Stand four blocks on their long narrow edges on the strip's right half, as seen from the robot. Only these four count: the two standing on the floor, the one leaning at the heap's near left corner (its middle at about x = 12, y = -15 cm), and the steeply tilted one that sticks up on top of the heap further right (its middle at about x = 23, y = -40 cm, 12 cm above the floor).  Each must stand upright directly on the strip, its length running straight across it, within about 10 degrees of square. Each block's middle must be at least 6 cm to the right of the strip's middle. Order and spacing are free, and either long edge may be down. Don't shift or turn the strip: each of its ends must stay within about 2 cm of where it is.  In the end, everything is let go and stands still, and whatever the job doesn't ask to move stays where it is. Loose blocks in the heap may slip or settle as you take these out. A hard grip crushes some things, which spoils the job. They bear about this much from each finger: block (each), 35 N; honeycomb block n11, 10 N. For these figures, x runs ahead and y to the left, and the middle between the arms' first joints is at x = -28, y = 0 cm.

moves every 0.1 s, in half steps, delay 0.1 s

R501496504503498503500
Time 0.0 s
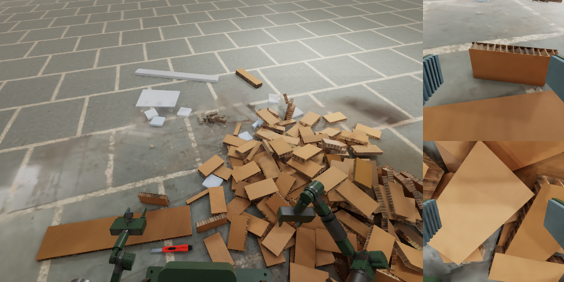C546 R590766358499600501600501497086e644737310 L389767381501539592600498500086e384775239

R500488513506494507500 L499498504
R501482523510490512500 L499498504
R501478531513486515500e535472485
R505474536516484518500e541470477
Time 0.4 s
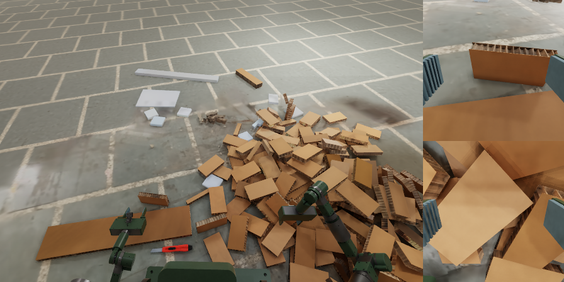C546 R591764360493600506600507503086e646736307 L389767381501539592600498500086e384775239

R506468540517482522500
R506466540517482522500
R506468540517482522500
R504468541519482521500
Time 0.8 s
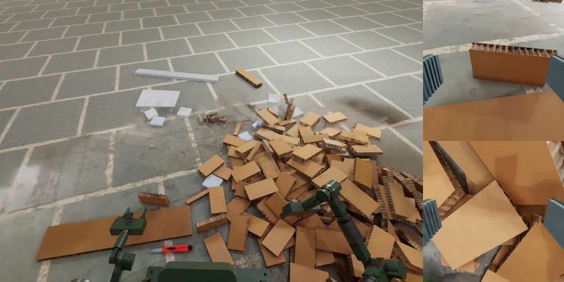C546 R592759368477596515596520520086e653732302 L389767381501539592600498500086e384775239

R503468539519482521500
R505468538517480522500
R506468540517480522500
R504466541518482524500
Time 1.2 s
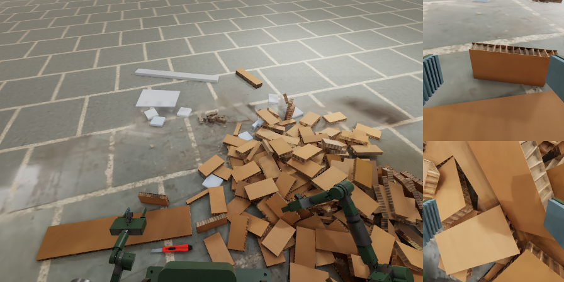C546 R593753375460589522588530537086e656732297 L389767381501539592600498500086e384775239

R503466539518482524500
R504468534517484520500
R503472530513486517500
R503478522510490514500
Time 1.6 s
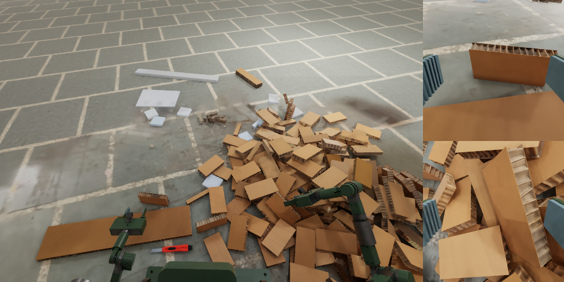C546 R594748382445579526577536553086e656732295 L389767381501539592600498500086e384775239

R501482516507494510500
R499488511504498505500
R498492507
R499494504
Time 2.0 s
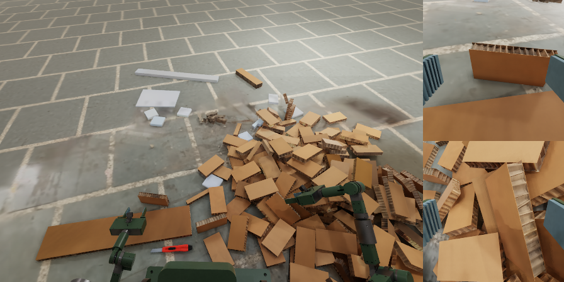C546 R595747384440576526573538557086e655733296 L389767381501539592600498500086e384775239

R499494504
R499492504
R501494504
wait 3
L512504507499502498500e500502508
L551514524494510495500e502508535
L603522544489522491500e505516572
L654522560486534488500e509518606
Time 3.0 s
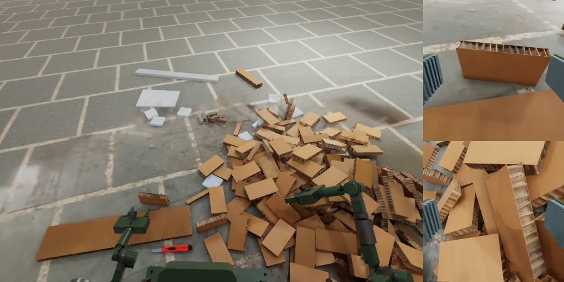C546 R594746385440575526573538557086e655733296 L397769385507541591600495494086e384776245

L694518562483546491500e514514636
L724508551480556496500e517504660
L740496532478564504500e518488676
L734488507481568514500e518470685
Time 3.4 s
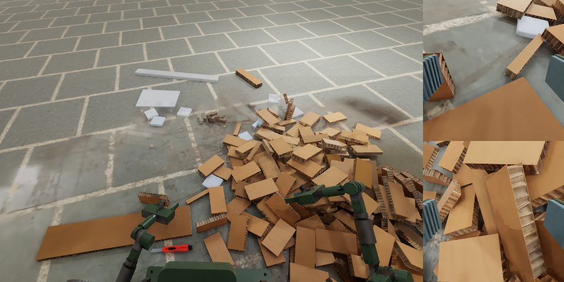C546 R595746385440575526573538557086e655733296 L439774395540553575591487461086e387777273

L708486483483570526500e520450682
L669490464486568536500e520434678
L623492457490564543500e520420663
L577500458491556547500e518414643
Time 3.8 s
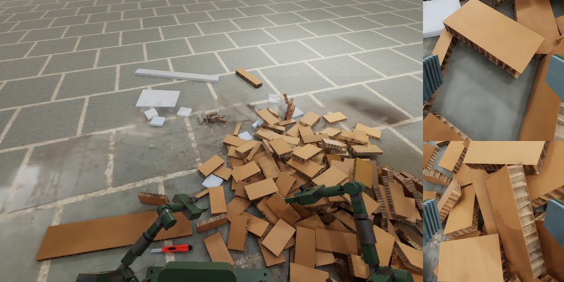C546 R595746385440575526573538557086e655733296 L480773390556572540562495422086e391767309

L538502468493546546500e517412620
L510500478498536540500e513422592
L496498487499524532500e510438566
L494498493499514519500e505462538
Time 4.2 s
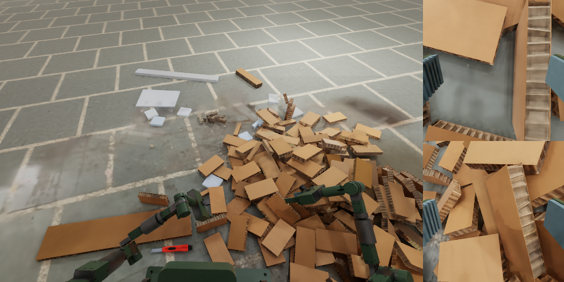C546 R595746385440575526573538557086e655733296 L487774383541589521535506406086e394751332

L498498499500506508500e503484516
hold
hold
hold
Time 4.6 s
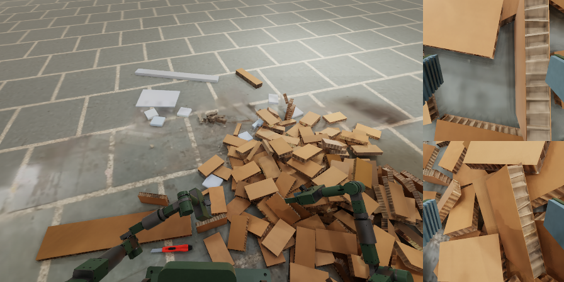C546 R595746385440575526573538557086e655733296 L487774382536591520530508405086e395747336

hold
R497508505503496503468 L504504493498500499486
R495516510506494507468 L507506483495498497486
R494518514507494508483 L511508480495498497494e522526475
R494520514507492508500 L511510480e526530469
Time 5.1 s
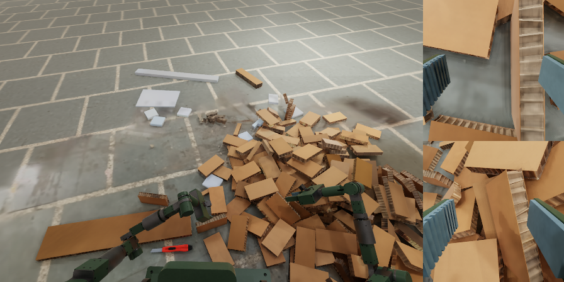C546 R594747387436572527570539561058e654734296 L488775380537591518531506405074e396748335

R494520514507492508500 L512510478495500497500
R494518514507494508500 L510510478495500497500
R494518514507494508500 L511510480495498497500
R492520515507492508500 L511512480e519524473
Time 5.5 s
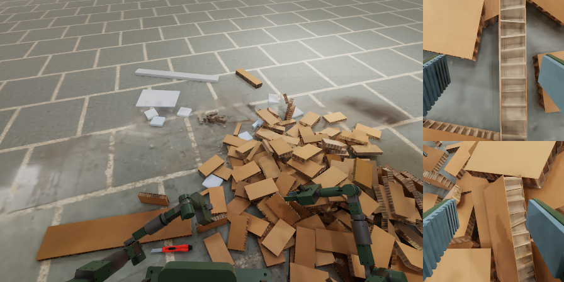C546 R593751390431567527564539566056e652737295 L490777376538591515531503405074e399752330

R492520515507492508500 L507516483497500497481e520526469
R492518515507492508500 L507518483495500497481
R494518514507492508500 L505522490498498499492
R494518514507494508500 L503524495
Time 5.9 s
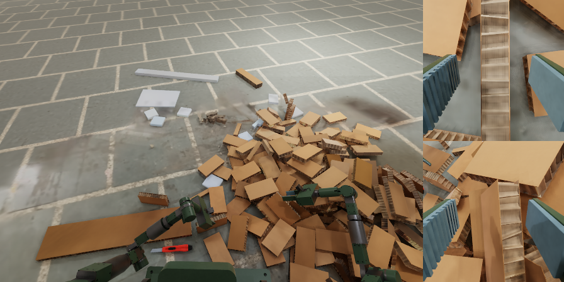C546 R591755393425561526557539572056e649740297 L492780373539591513532500405057e402756326

R491520511504494507500 L501524498
R490522509504494505500 L500524500e510516478
R487522506 L500524500500500500486e511518476
R486520502501498504500 L501524498498500501486
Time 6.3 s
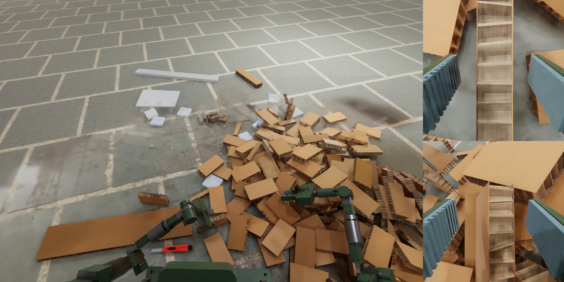C546 R590759396421556525552539576056e646742298 L492785372539591513532500405053e402759323

R487522500 L499524498500500500494
R485522500 L500522500
R485520500 L500514500500500500471
R485520498 L500504500500500500471e506504492
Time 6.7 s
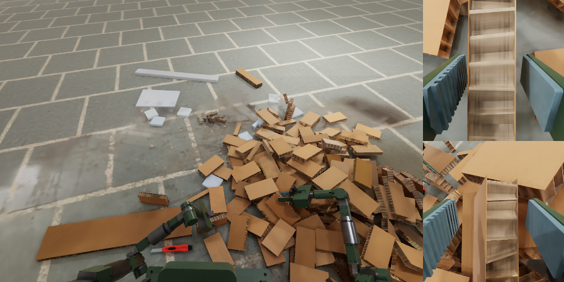C546 R587763396420555525551539577056e644744297 L492789372540591513532499405037e403761320

R484510488500500500488 L500500500500500500486e508504493
R483500480500500500488 L499502498498500501490
R490498486500500500495 L500500500500500500490
R491502492500500500488 L500488500500500500490
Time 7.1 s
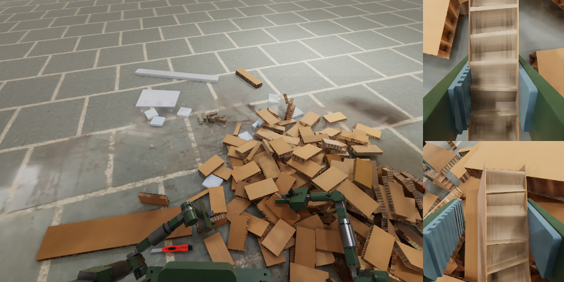C546 R583765393420555524551539577046e644746295 L492789372540591513532500405026e403761319

R494502495500500500488e499502496 L500490500e491492513
R494504493500500500495 L500486500
R498504501500500500479 L498478501
R504504505499500498480 L501472502
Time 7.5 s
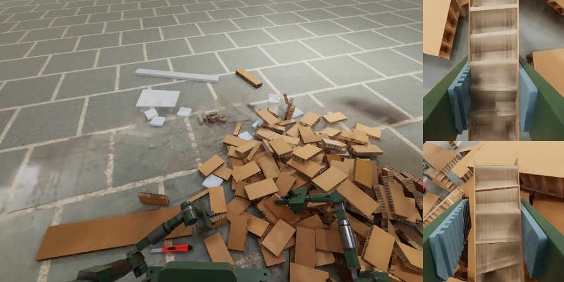C546 R582765392420555525551539577031e644747294 L492787372540591513532499405026e403760321

R504502505499500498490 L501472502
R501502502500500500490 L500472500e515496502
R506492505500500500490 L500476500e516498499
R511484509 L502478499
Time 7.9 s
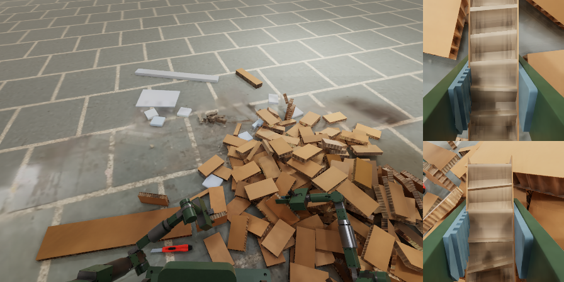C546 R583765393420555525551540576026e644746295 L492782372540591513532499405026e404759323

R514478511 L500478500
R514478511 L501478502
R514478511 L496478501
R514476511 L493476498500496500490
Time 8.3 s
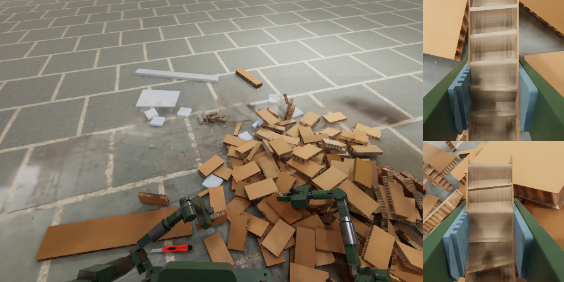C546 R585762395420555525551539577026e644745297 L492778372540591513532499405026e406758323

R504474505499504498490 L480472498500488500490
R492472502499506496490 L469472495500484500490
R469464493497512490490 L452464494500478500490
R449454484496516487490 L439454491500470500490
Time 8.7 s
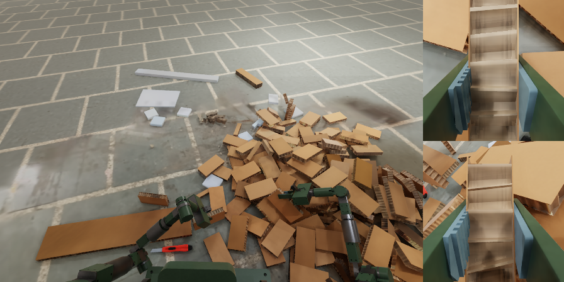C546 R585756395423558527555539574026e646743299 L487771371539591516541499409026e406757324

R439450477497518484490 L433450491502468499490
R439450477497520482490 L430450490502468499490
R439450477497518482490 L430448490500466500490
R437448479497518482490 L431448492500466500490
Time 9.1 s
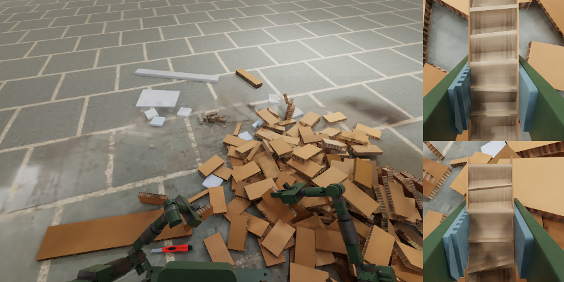C546 R572745391434567535569535563026e647740301 L472760369533591525562499421026e404758323

R442450482497516484490 L437452492500468500490e482484522
R447454483498514486490 L441456493500472500490e474478531
R461466487499512490490 L455466497502482501490
R470476492500508494490 L470476497502486499490
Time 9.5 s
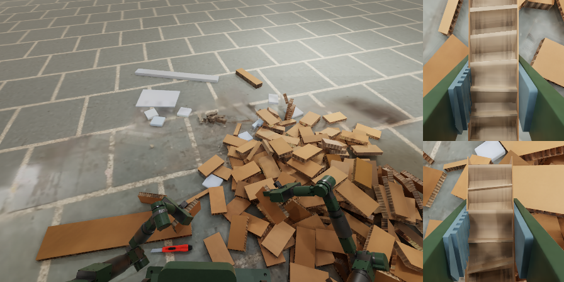C546 R561736387446574540580529553026e643736311 L460751367527591532577499437026e401756326

R485488498 L487490498500492500490e482488516
R496496499e488506508 Le479490515
Re490508503
hold
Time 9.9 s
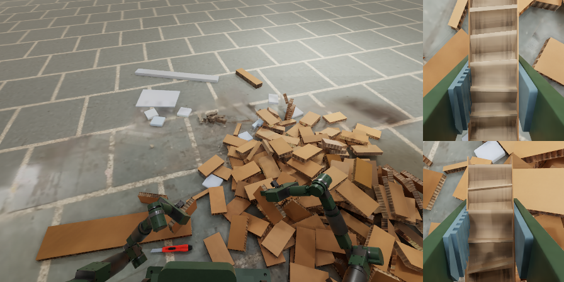C546 R558734386449576541582527551026e640735315 L456749367525591533581499441026e399754328

hold
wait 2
L489508503498496501490e487502498
L459528510496484499490e454512487
L419554516493470498490e411522468
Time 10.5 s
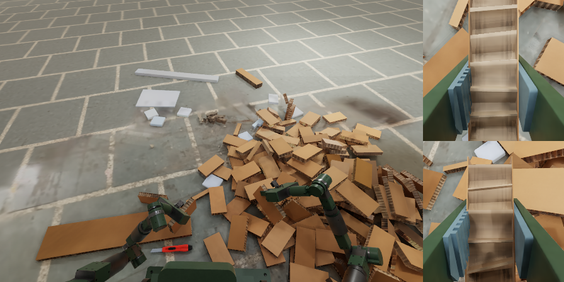C546 R558734386449576541582527551026e640735315 L455751368524591533582499443026e395755327

L382576519493458498490e374526450
L353584517494450500490e349520435
L332582511496446501490e335504424
L323572503499448504490e331486417
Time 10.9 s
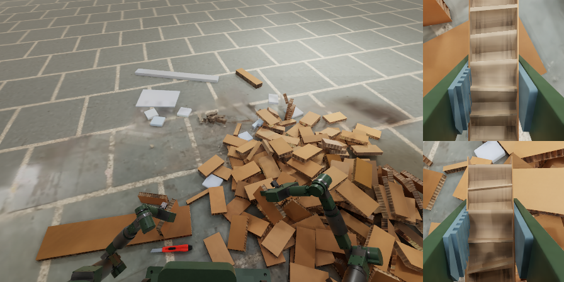C546 R558734386449576541582527551026e640735315 L429766371515592535596495472026e370758317

L325556496502452506490e340468419
L339536492504458505490e358454424
L363520489504466507490e385450437
L399510491504476507490e415454455
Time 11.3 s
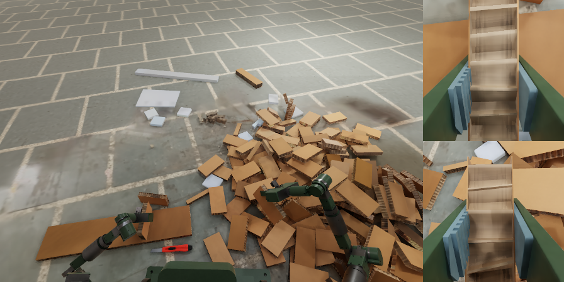C546 R558734386449576541582527551026e640735315 L395775371499592540600498506026e340753302

L442504495503486503490e450470473
L476502497e480488489
L495500497
hold
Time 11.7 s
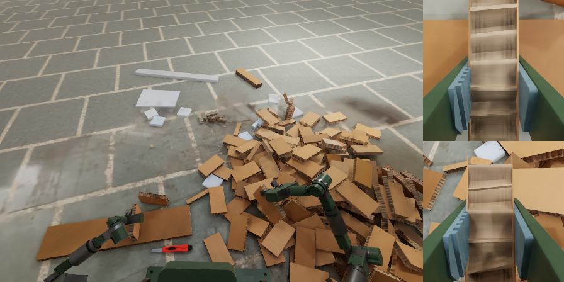C546 R558734386449576541582527551026e640735315 L384776370493591541599500515026e330747296

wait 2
R493502506e493500506
R472510519495502504490e477504520
R444522536489506505490e450510536
R414536547485508507490e426516552
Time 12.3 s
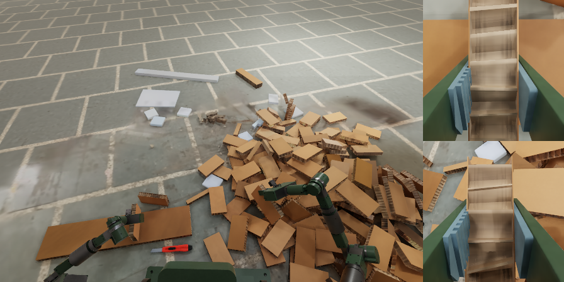C546 R555736389449576540582530549026e636736318 L384776370494591541599500515026e330747296

R385546554483510507490e403516559
R357558554481512506490e382514565
R332566546480510502490e361508565
R314572535480510496490e343500562
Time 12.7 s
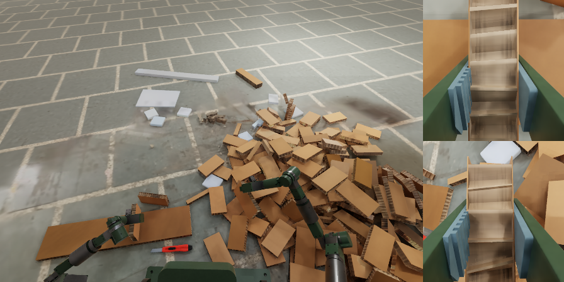C546 R530747400449579534585539537026e615739330 L384776370494591541599500515026e330747296

R301574518483510491490e332490553
R298574501487508485490e326482540
R301570485492508481490e323476524
R312560471500508479490e327470508
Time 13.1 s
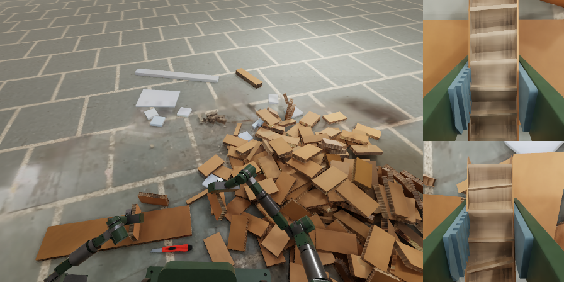C546 R490763404459587528590535524026e581737339 L384776370494591541599500515026e330747296

R329550460506506477490e335464493
R349538456510504478490e349462483
R370526458515504479490e367462473
R394516461518502482490e386466470
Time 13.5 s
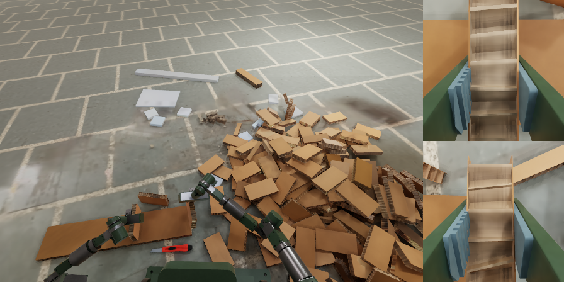C546 R457774397475591534596519520026e549730338 L384776370494591541599500515026e330747296

R417506467517502487490e411472468
R442502476512502490490e436478473
R466500485507500494490e462486484
R488498495e486496494
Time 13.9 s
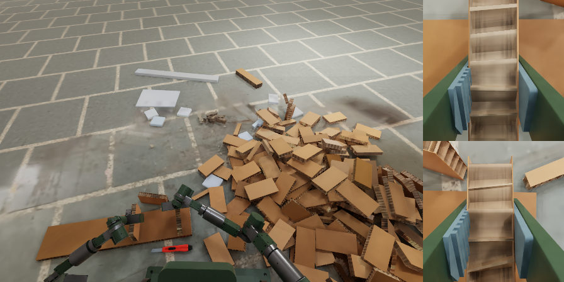C546 R441776390484589543598508520026e531725333 L384776370494591541599500515026e330747296

hold
hold
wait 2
R500512500 L501512502
R500522500501502498490 L501522502
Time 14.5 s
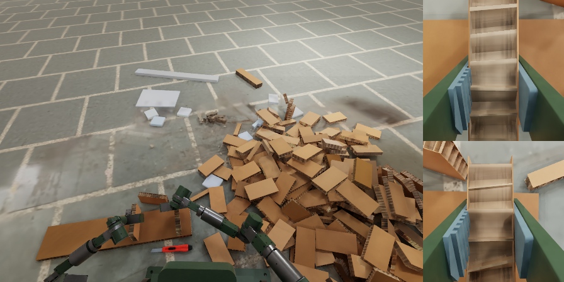C546 R440776391484588544598507521026e530725332 L385777370494591541599500515026e330747295

R502526499 L498526501
R499526498e489520478 L498526501
R499520498e490518480 L500520500
R499514496 L500514500
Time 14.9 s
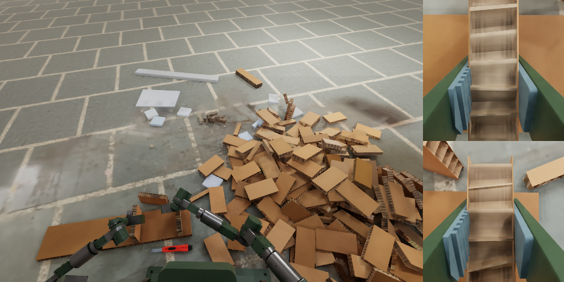C546 R441781391486588545598505519026e529727330 L384781370494591541599500516026e329748293

R500506500500500500514 L500506500500500500519
R500502500500500500514 L500502500500500500519
R500500500500500500507 L500500500500500500510
hold
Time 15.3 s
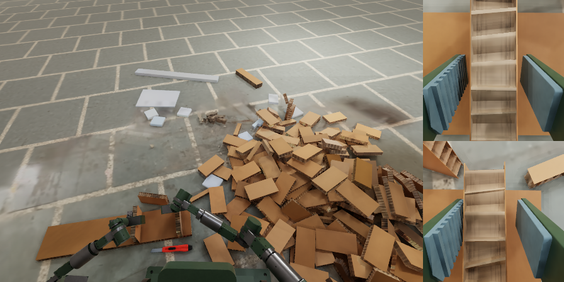C546 R441782391486588545598506519039e528728329 L384782370494591541599500516044e329748292

hold
hold
R500484500 L500486500
R500470500 L500470500
R502448499502500499540 L501446504500500500540
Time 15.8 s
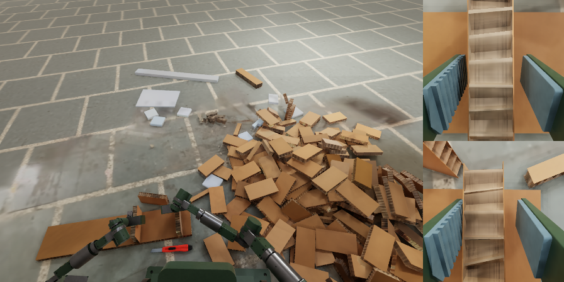C546 R441780391486588545598506519039e529728329 L385781370494591541599499515044e330748294

R506430498502500499540 L502430508500500500540
R532430488500500500531 L509428537501500502527
R561436480500502500512e537528505 L519436563500500500507
R573442478e542538500 L524436574
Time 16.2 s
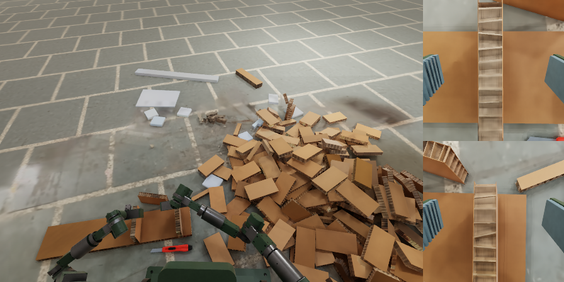C546 R445766389486588546598505520084e532725332 L386768375493591540599500516085e332744305

R571446472 L523436575
R565450478 L521444569
R559456482 L520450561
R544468487e516516497 L515462543
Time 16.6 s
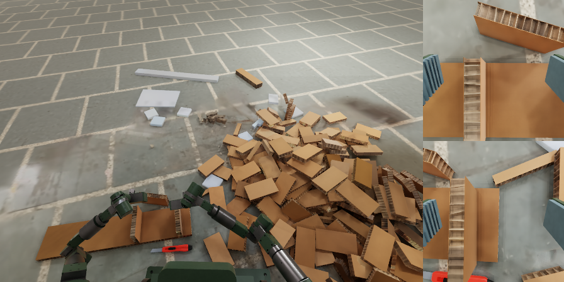C546 R459755384486588546598505519085e540730334 L390756390494591541599500516086e339738321

R531478491e503516491 L509472531e503470530
R513490494 L504488513e494478514
R502496499 L499496502
hold
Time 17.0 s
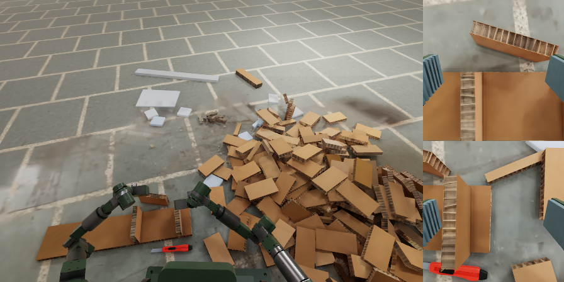C546 R464750382486588546598505519085e542733334 L392752395494591540599500515086e341733327

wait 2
R511504501499502502500e511504503
R540510507498506507500e545516509
R577522512497514511500e586530516
R614536510498520515500e626540514
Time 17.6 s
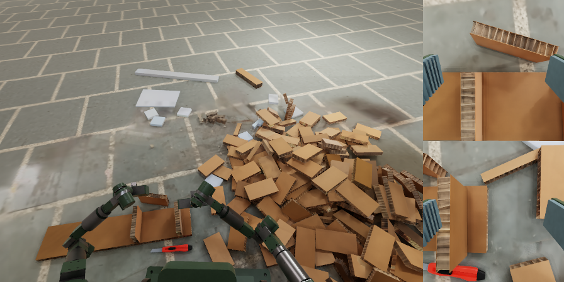C546 R470752383484588546598509515085e549735335 L392752395494591540599500515086e341733327

R640546493496522516500e657546507
R658556471494522514500e677544492
R665562446491520513500e687538475
R665566423490518509500e683530457
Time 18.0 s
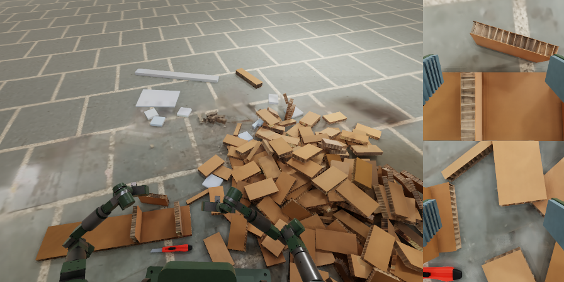C546 R499761379481587545598521499085e580743335 L392752395494591540599500515086e341733327

R653562410489516503500e666518448
R630554406488514502500e639506448
R599540420490510501500e607500453
R560524449492506500500e564498470
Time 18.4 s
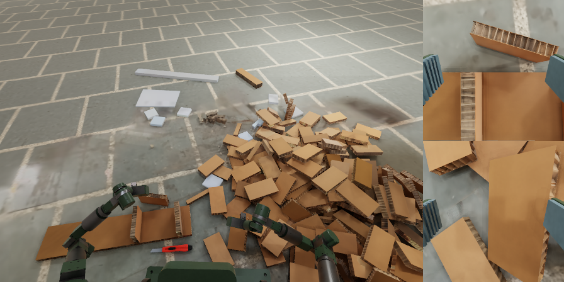C546 R527773360483590541596525487085e611746326 L392752395494591540599500515086e341733327

R523510480e524498489
R505502496
hold
hold
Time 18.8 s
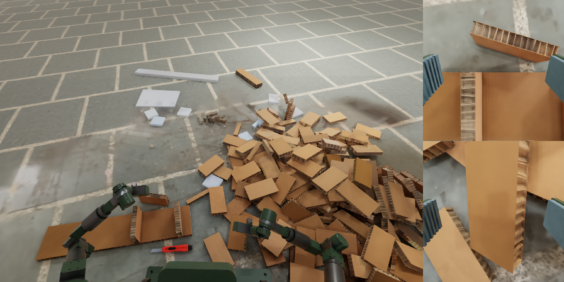C546 R533775356483591538596524485085e618746322 L392752395494591540599500515086e341734327

hold
L501502502500498500500e502502501
L502506508500488494500e506506500
L504512513500474485500e513512500
L504518520498464480500e519516501
L505526524496456474500e523520501
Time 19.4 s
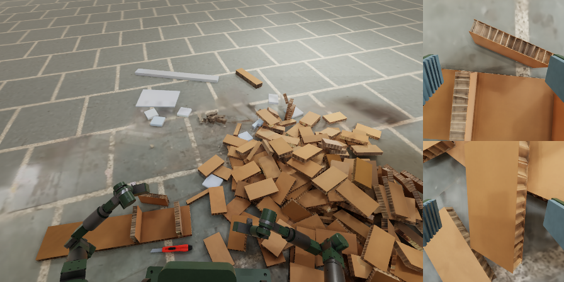C546 R532775356483591538596524485085e618746322 L392754396494592539596493529086e342735327

L506530525493448471500e527522500
L508534525493444469500e532524501
L508538525493440469500e533526498
L507542523491440469500e533526498
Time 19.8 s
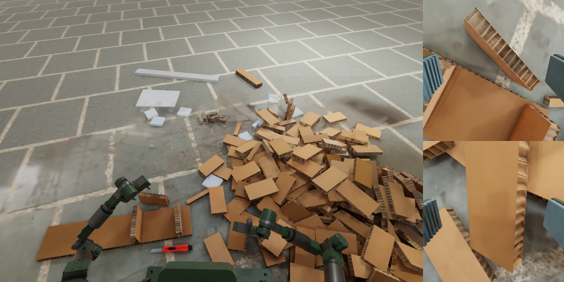C546 R532775356483591538596524484085e618746322 L393760402500594534573477564086e348740327

L508542520489442470500e533524498
L509540516487446472500e531522499
L508536514489452476500e529518498
L507532510490460482500e524516497
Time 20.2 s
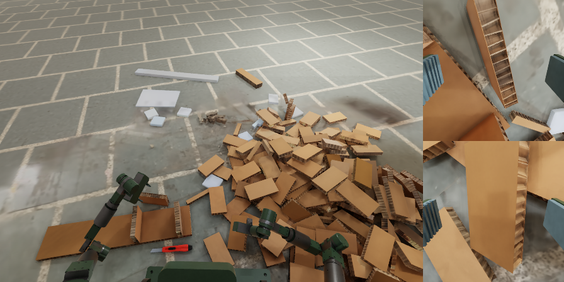C546 R532775356483591538596524484085e618746322 L394768406507596528534471590086e354744326

L506526507492470486500e518512497
L505516503495482491500e510508499
L501506502499494496500e504504499
hold
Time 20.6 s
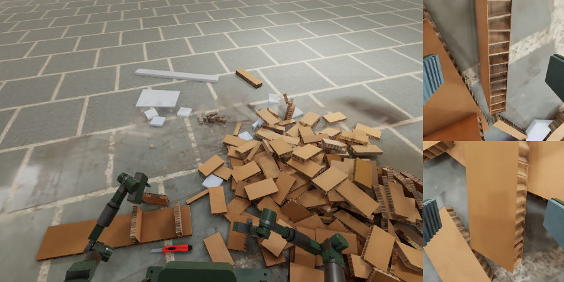C546 R532775356483591538596524484085e618746322 L395773407510596525514473595086e357747326

hold
hold
hold
R498508494 L500502500497500503487
R497516490501500498500 L502504501495500504487
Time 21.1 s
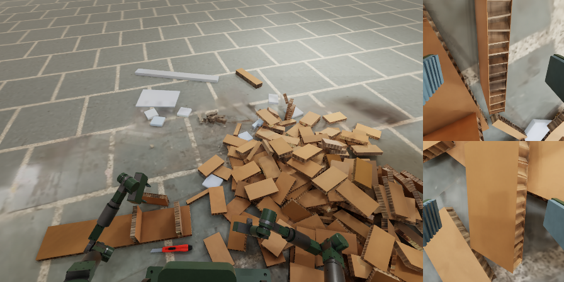C546 R532775355483591538596524485085e618746322 L395773407510596525514474596082e357747326

R496520487 L506508505493500504494
R498520486 L506510507492498507500
R498520486e499520477 L508510506490498507500
R498520486e497522476 L508508506490500507500
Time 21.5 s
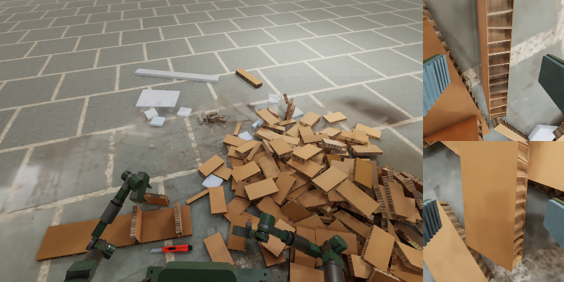C546 R532779353484591538596523485085e618748320 L396775408507598520514479597074e360745329

R497522482500498500500 L506508507490500507500
R497520484 L506508507490500509500
R496520487 L508510506490500509500
R497520489501500498500 L508510506490498507500
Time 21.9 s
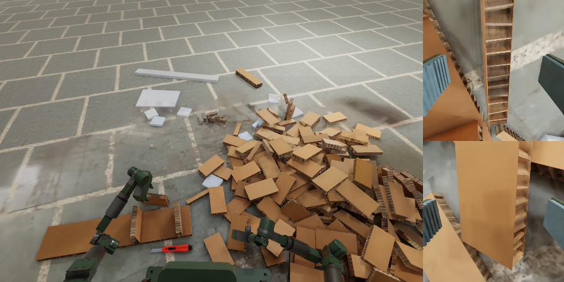C546 R531783350483591538596524485085e618752316 L398777409501599513515487598074e364742334

R498522492 L506508507490498507500
R496522495e496522472 L506508507490500507500
R496524499e495524470 L508508506492500507500
R496526499 L506508505492500507500
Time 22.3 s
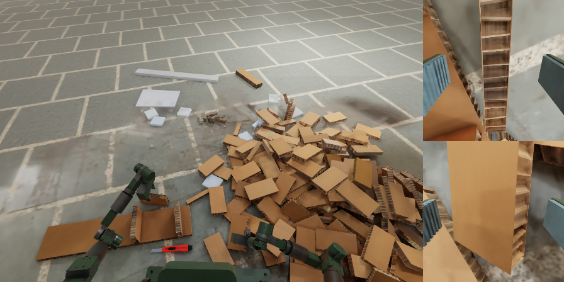C546 R531788348485591539596522486085e618755312 L399779411496600506514495599074e368739338

R497522505 L504510505493500504480
R496522507 L503512503495500504480
R497522509e496516478 L502512501497500503492
R496522507e494518475 L502514501
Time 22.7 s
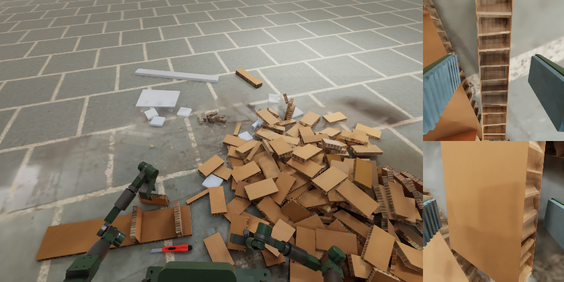C546 R530792349484591539596523486085e617757310 L400782411493600501514500599057e371737340

R490504501500500500490 L500512500
R484484501500498500490 L500510500
R484480501 L500510500
R487480500500500500490e478506504 L498512499
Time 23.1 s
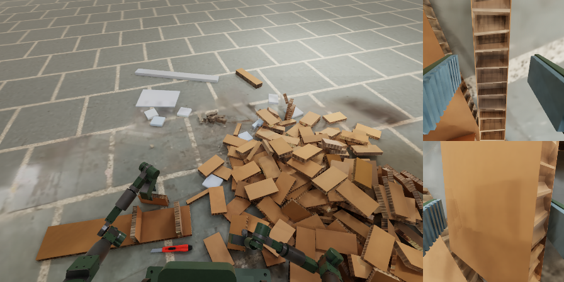C546 R527793350484591539596522486077e614759308 L400784412493600501514500599056e371738340

R487480498500500500490e476508503 L498512499
R485478498501500502487 L500514500
R485480498500500500490 L500514500
R484486501502500499487 L499514498498500501486
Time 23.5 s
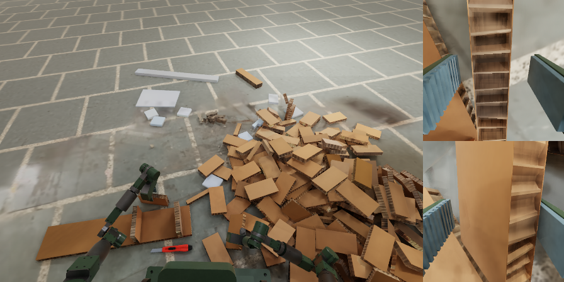C546 R525789349484591539596523486062e610760310 L400786412493600501514500599056e371738339

R480490504502500499490 L498514499498500501486
R480496504500500500487 L498514501501500502494
R478496503500500500490 L500514500
R478500503500500500487 L499514498
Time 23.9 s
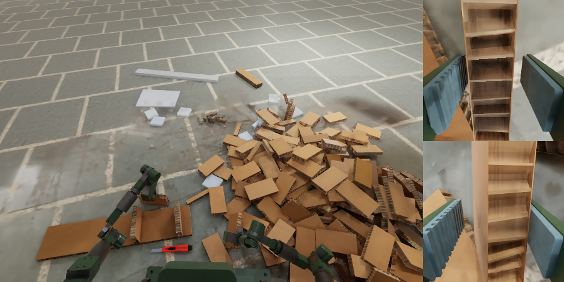C546 R521787350484591539596523486046e605760312 L400789412492600501514500599044e371739339

R476500505500498500490 L499514498
R490502503500500500476 L500508500500500500472
R504502501500500500479 L500502500500500500472
R506502500500500500490 L500498500498500501486
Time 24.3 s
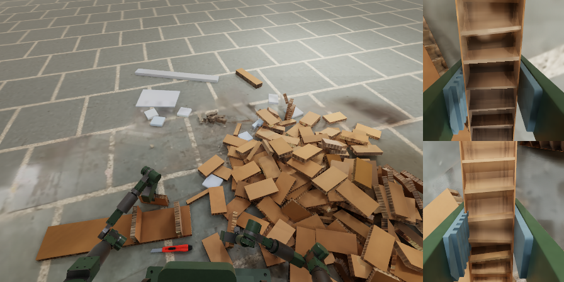C546 R518787351484591539596523486026e602760314 L400792411493600501514500599028e372740338

R504500501500500500490e500506492 L498500501498498501490
R499482502500500500490 L498484501500500500490
R495466506 L500464500500500500490
R488452510499498498490 L502452491500508500490
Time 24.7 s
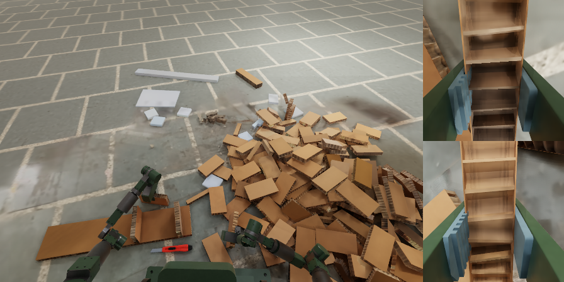C546 R519785351485591539596522486026e601759314 L401790411493600501515500599026e371740338

R485442513499496498490 L502442485500514500490
R478452511497492497490 L502454472498524501490
R474466510494490493490 L504466465500532500490
R467470510493486490490e457462551 L504472463500534500490e460492491
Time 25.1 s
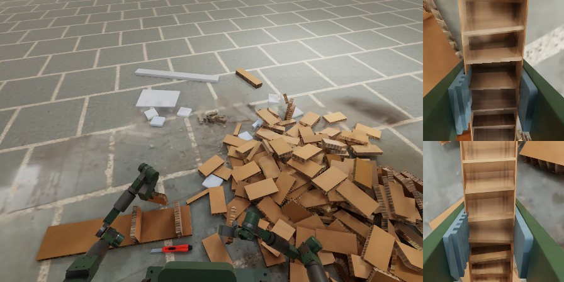C546 R515775353485592537597520489026e594755322 L402779408493600502528500596026e368738339

R465470508493484490490e455456553 L501474462498534501490e458488494
R463468509493486490490 L499472463501534502490
R463470509491486490490 L504470463501534502490
R464472507491486490490 L504474465498530501490
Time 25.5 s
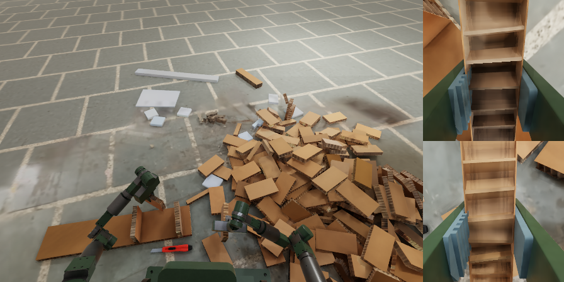C546 R508769355489595530599512498026e584747332 L402773400494600505552499585026e361736337

R469474507493488492490 L503476468500528500490e462478499
R476480505496490493490 L501482477500522500490e463474501
R484486503496492495490 L496488487498514501490
R492494500 L499494496
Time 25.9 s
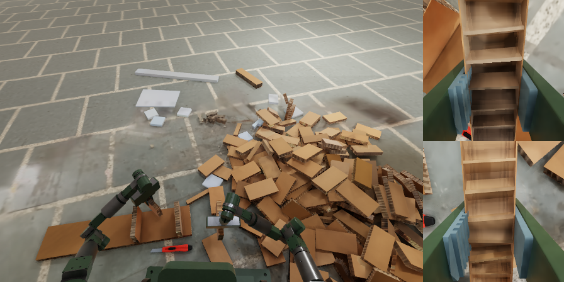C546 R502765356492597524600507505026e576742337 L403770393494600504567501574026e355734337

L499498498
hold
hold
hold
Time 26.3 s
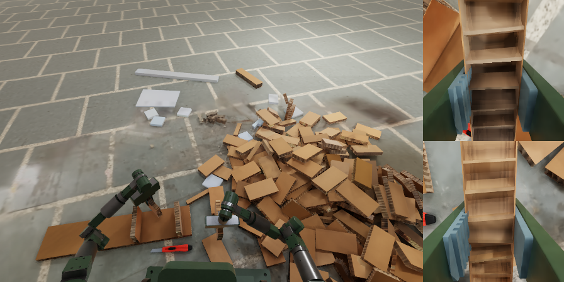C546 R502764356492597524600506506026e575741337 L403769393495600504569501573026e354733336

L501504496502510501490e489496497
L503516474505538503490e460490485
L508530443503568503490e433482472
L508542416498582501490e420474464
L507542406496574499490e426474464
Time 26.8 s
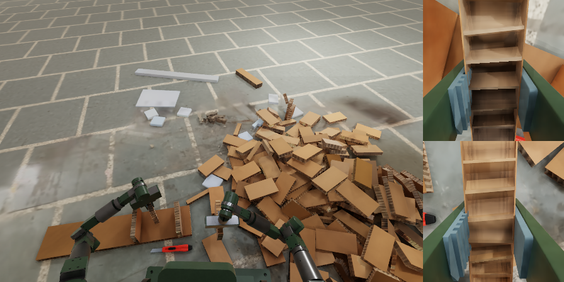C546 R502764356492597524600506506026e575741337 L405773384496600508590500543026e346730333

L501530429496548499490e450480473
L499514469498520501490e480492489
L498502494
hold
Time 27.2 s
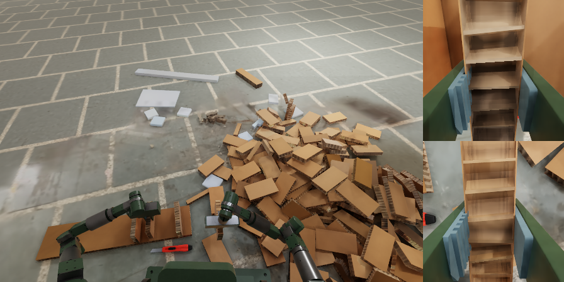C546 R502764356492597524600506506026e575741337 L405779372498600506599501515026e337727328

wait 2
R493500504e496498501
R471502515498500501490e480494502
R443504526496498501490e457488504
R420508533494496502490e439480506
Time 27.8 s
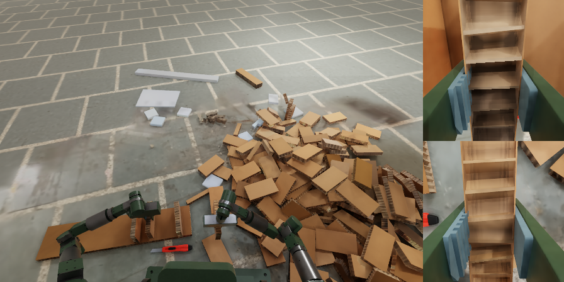C546 R498765358493597522600506507026e571739338 L405779372498600507599501515026e337727328

R405514537494496502490e426474504
R396518538496494499490e415470501
R394522536495494497490e407466497
R399526533496494495490e408464492
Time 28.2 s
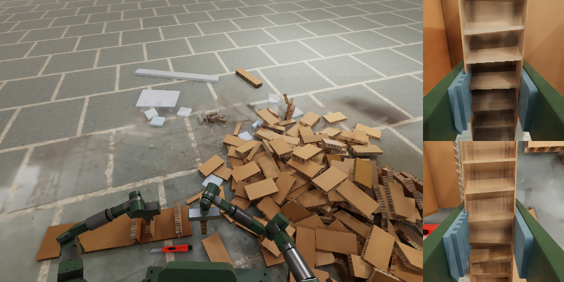C546 R478768366492598517599507510026e556734338 L405778372498600507599501515026e337727328

R410528527498494494490e413464489
R423526521500494494490e423466486
R440524516502496493490e435472484
R457520511503496495490e452478485
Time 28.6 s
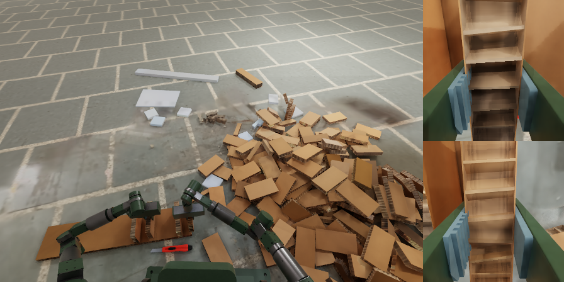C546 R461774372495599516599502514026e540728336 L405778372498600507599501515026e337727328

R475512506e472488492
R490504501e489494497
hold
hold
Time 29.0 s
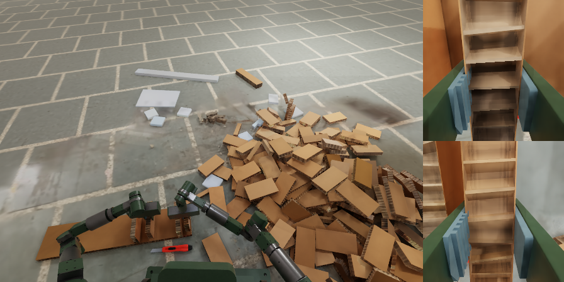C546 R456777373497599517599500516026e534725334 L405778372498600507599501515026e337727328

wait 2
R500510500 L500512500
R500520500 L500522500498498499490
R501526498498500499490 L500526500e514538483
R501526498e486526475 L499526498e517544480
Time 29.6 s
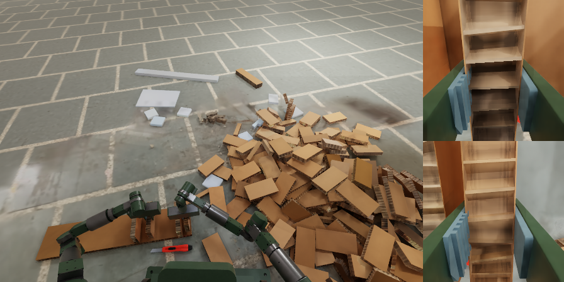C546 R456779373497599517599500516026e534726334 L405781373499600507599500516026e337729328

R502520499e487526472 L501522496
R499514496 L499514498
R499506498500500500514 L500508500500500500519
R500502500500500500514 L500502500500500500519e507512496
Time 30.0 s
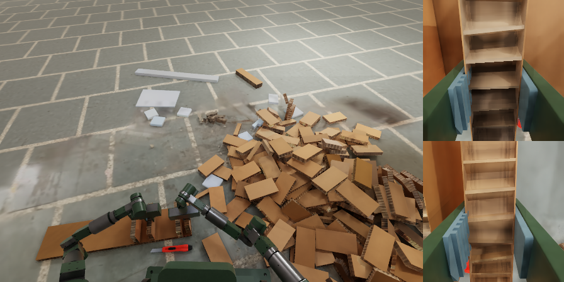C546 R456782374497599517599500515029e533730331 L405784373499600506599500516030e339734325

R500500500500500500507 L500500500500500500510e507510496
hold
hold
hold
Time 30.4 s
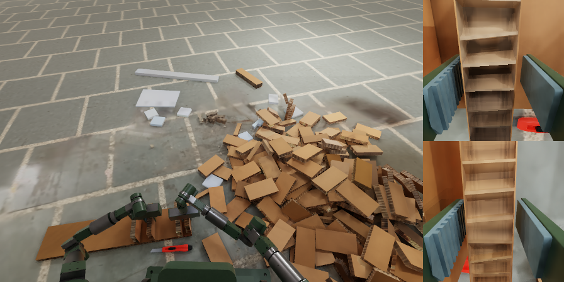C546 R456782374498599517599500515039e533729331 L406785373500600506599499516044e339735325

R500484500 L500484500
R500466500 L500466500
R499442498 L501440498
R499422496e485476505 L501422496
R498416488e482478501 L501418489e506472525
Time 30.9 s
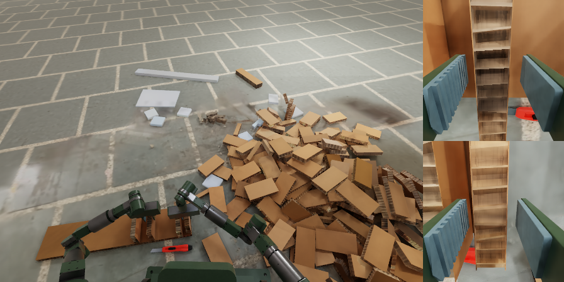C546 R456774373498599516599500516039e532727332 L405776372499600506599500516044e340732327

R498420480 L499420482
R499440484 L499440484
R499458490 L502458491
R498480494 L501478496e491474511
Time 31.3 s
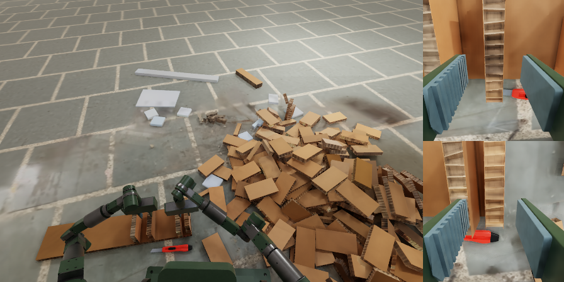C546 R456760370498599517599500516039e529722333 L405761369499600506599500516044e340727332

R499494498e494502493 L499496498e489480505
hold
hold
hold
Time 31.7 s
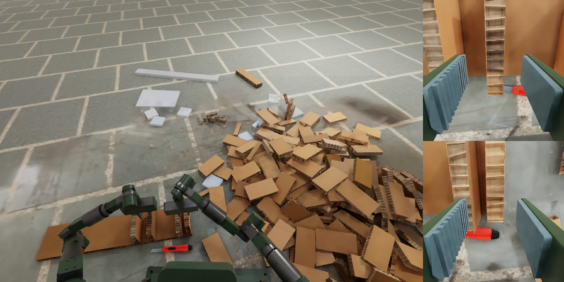C546 R456758370497599517599500516039e528722332 L405760369499600506599500516044e339724333

hold
hold
hold
hold
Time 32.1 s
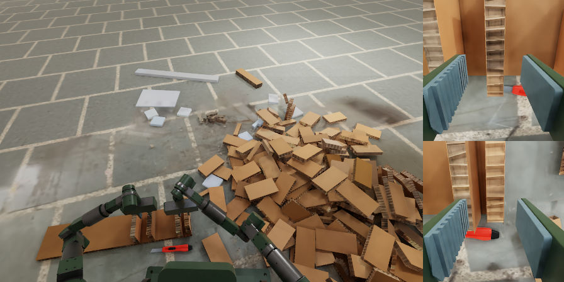C546 R456758370497599517599500516039e528722332 L405760369499600506599500516044e339724333

hold
hold
hold
hold
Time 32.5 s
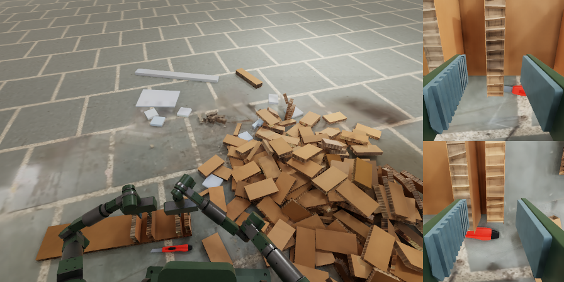C546 R456758370497599517599500516039e528722332 L405760369499600506599500516044e339724333

hold
hold
hold
hold
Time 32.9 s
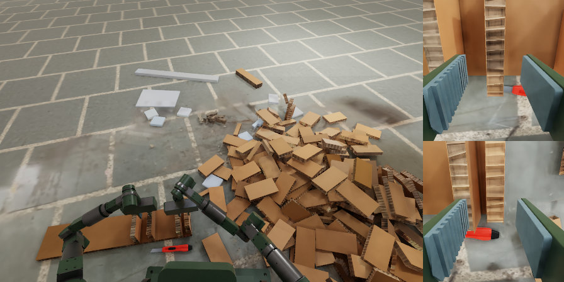C546 R456758370497599517599500516039e528722332 L405760369499600506599500516044e339724333

done
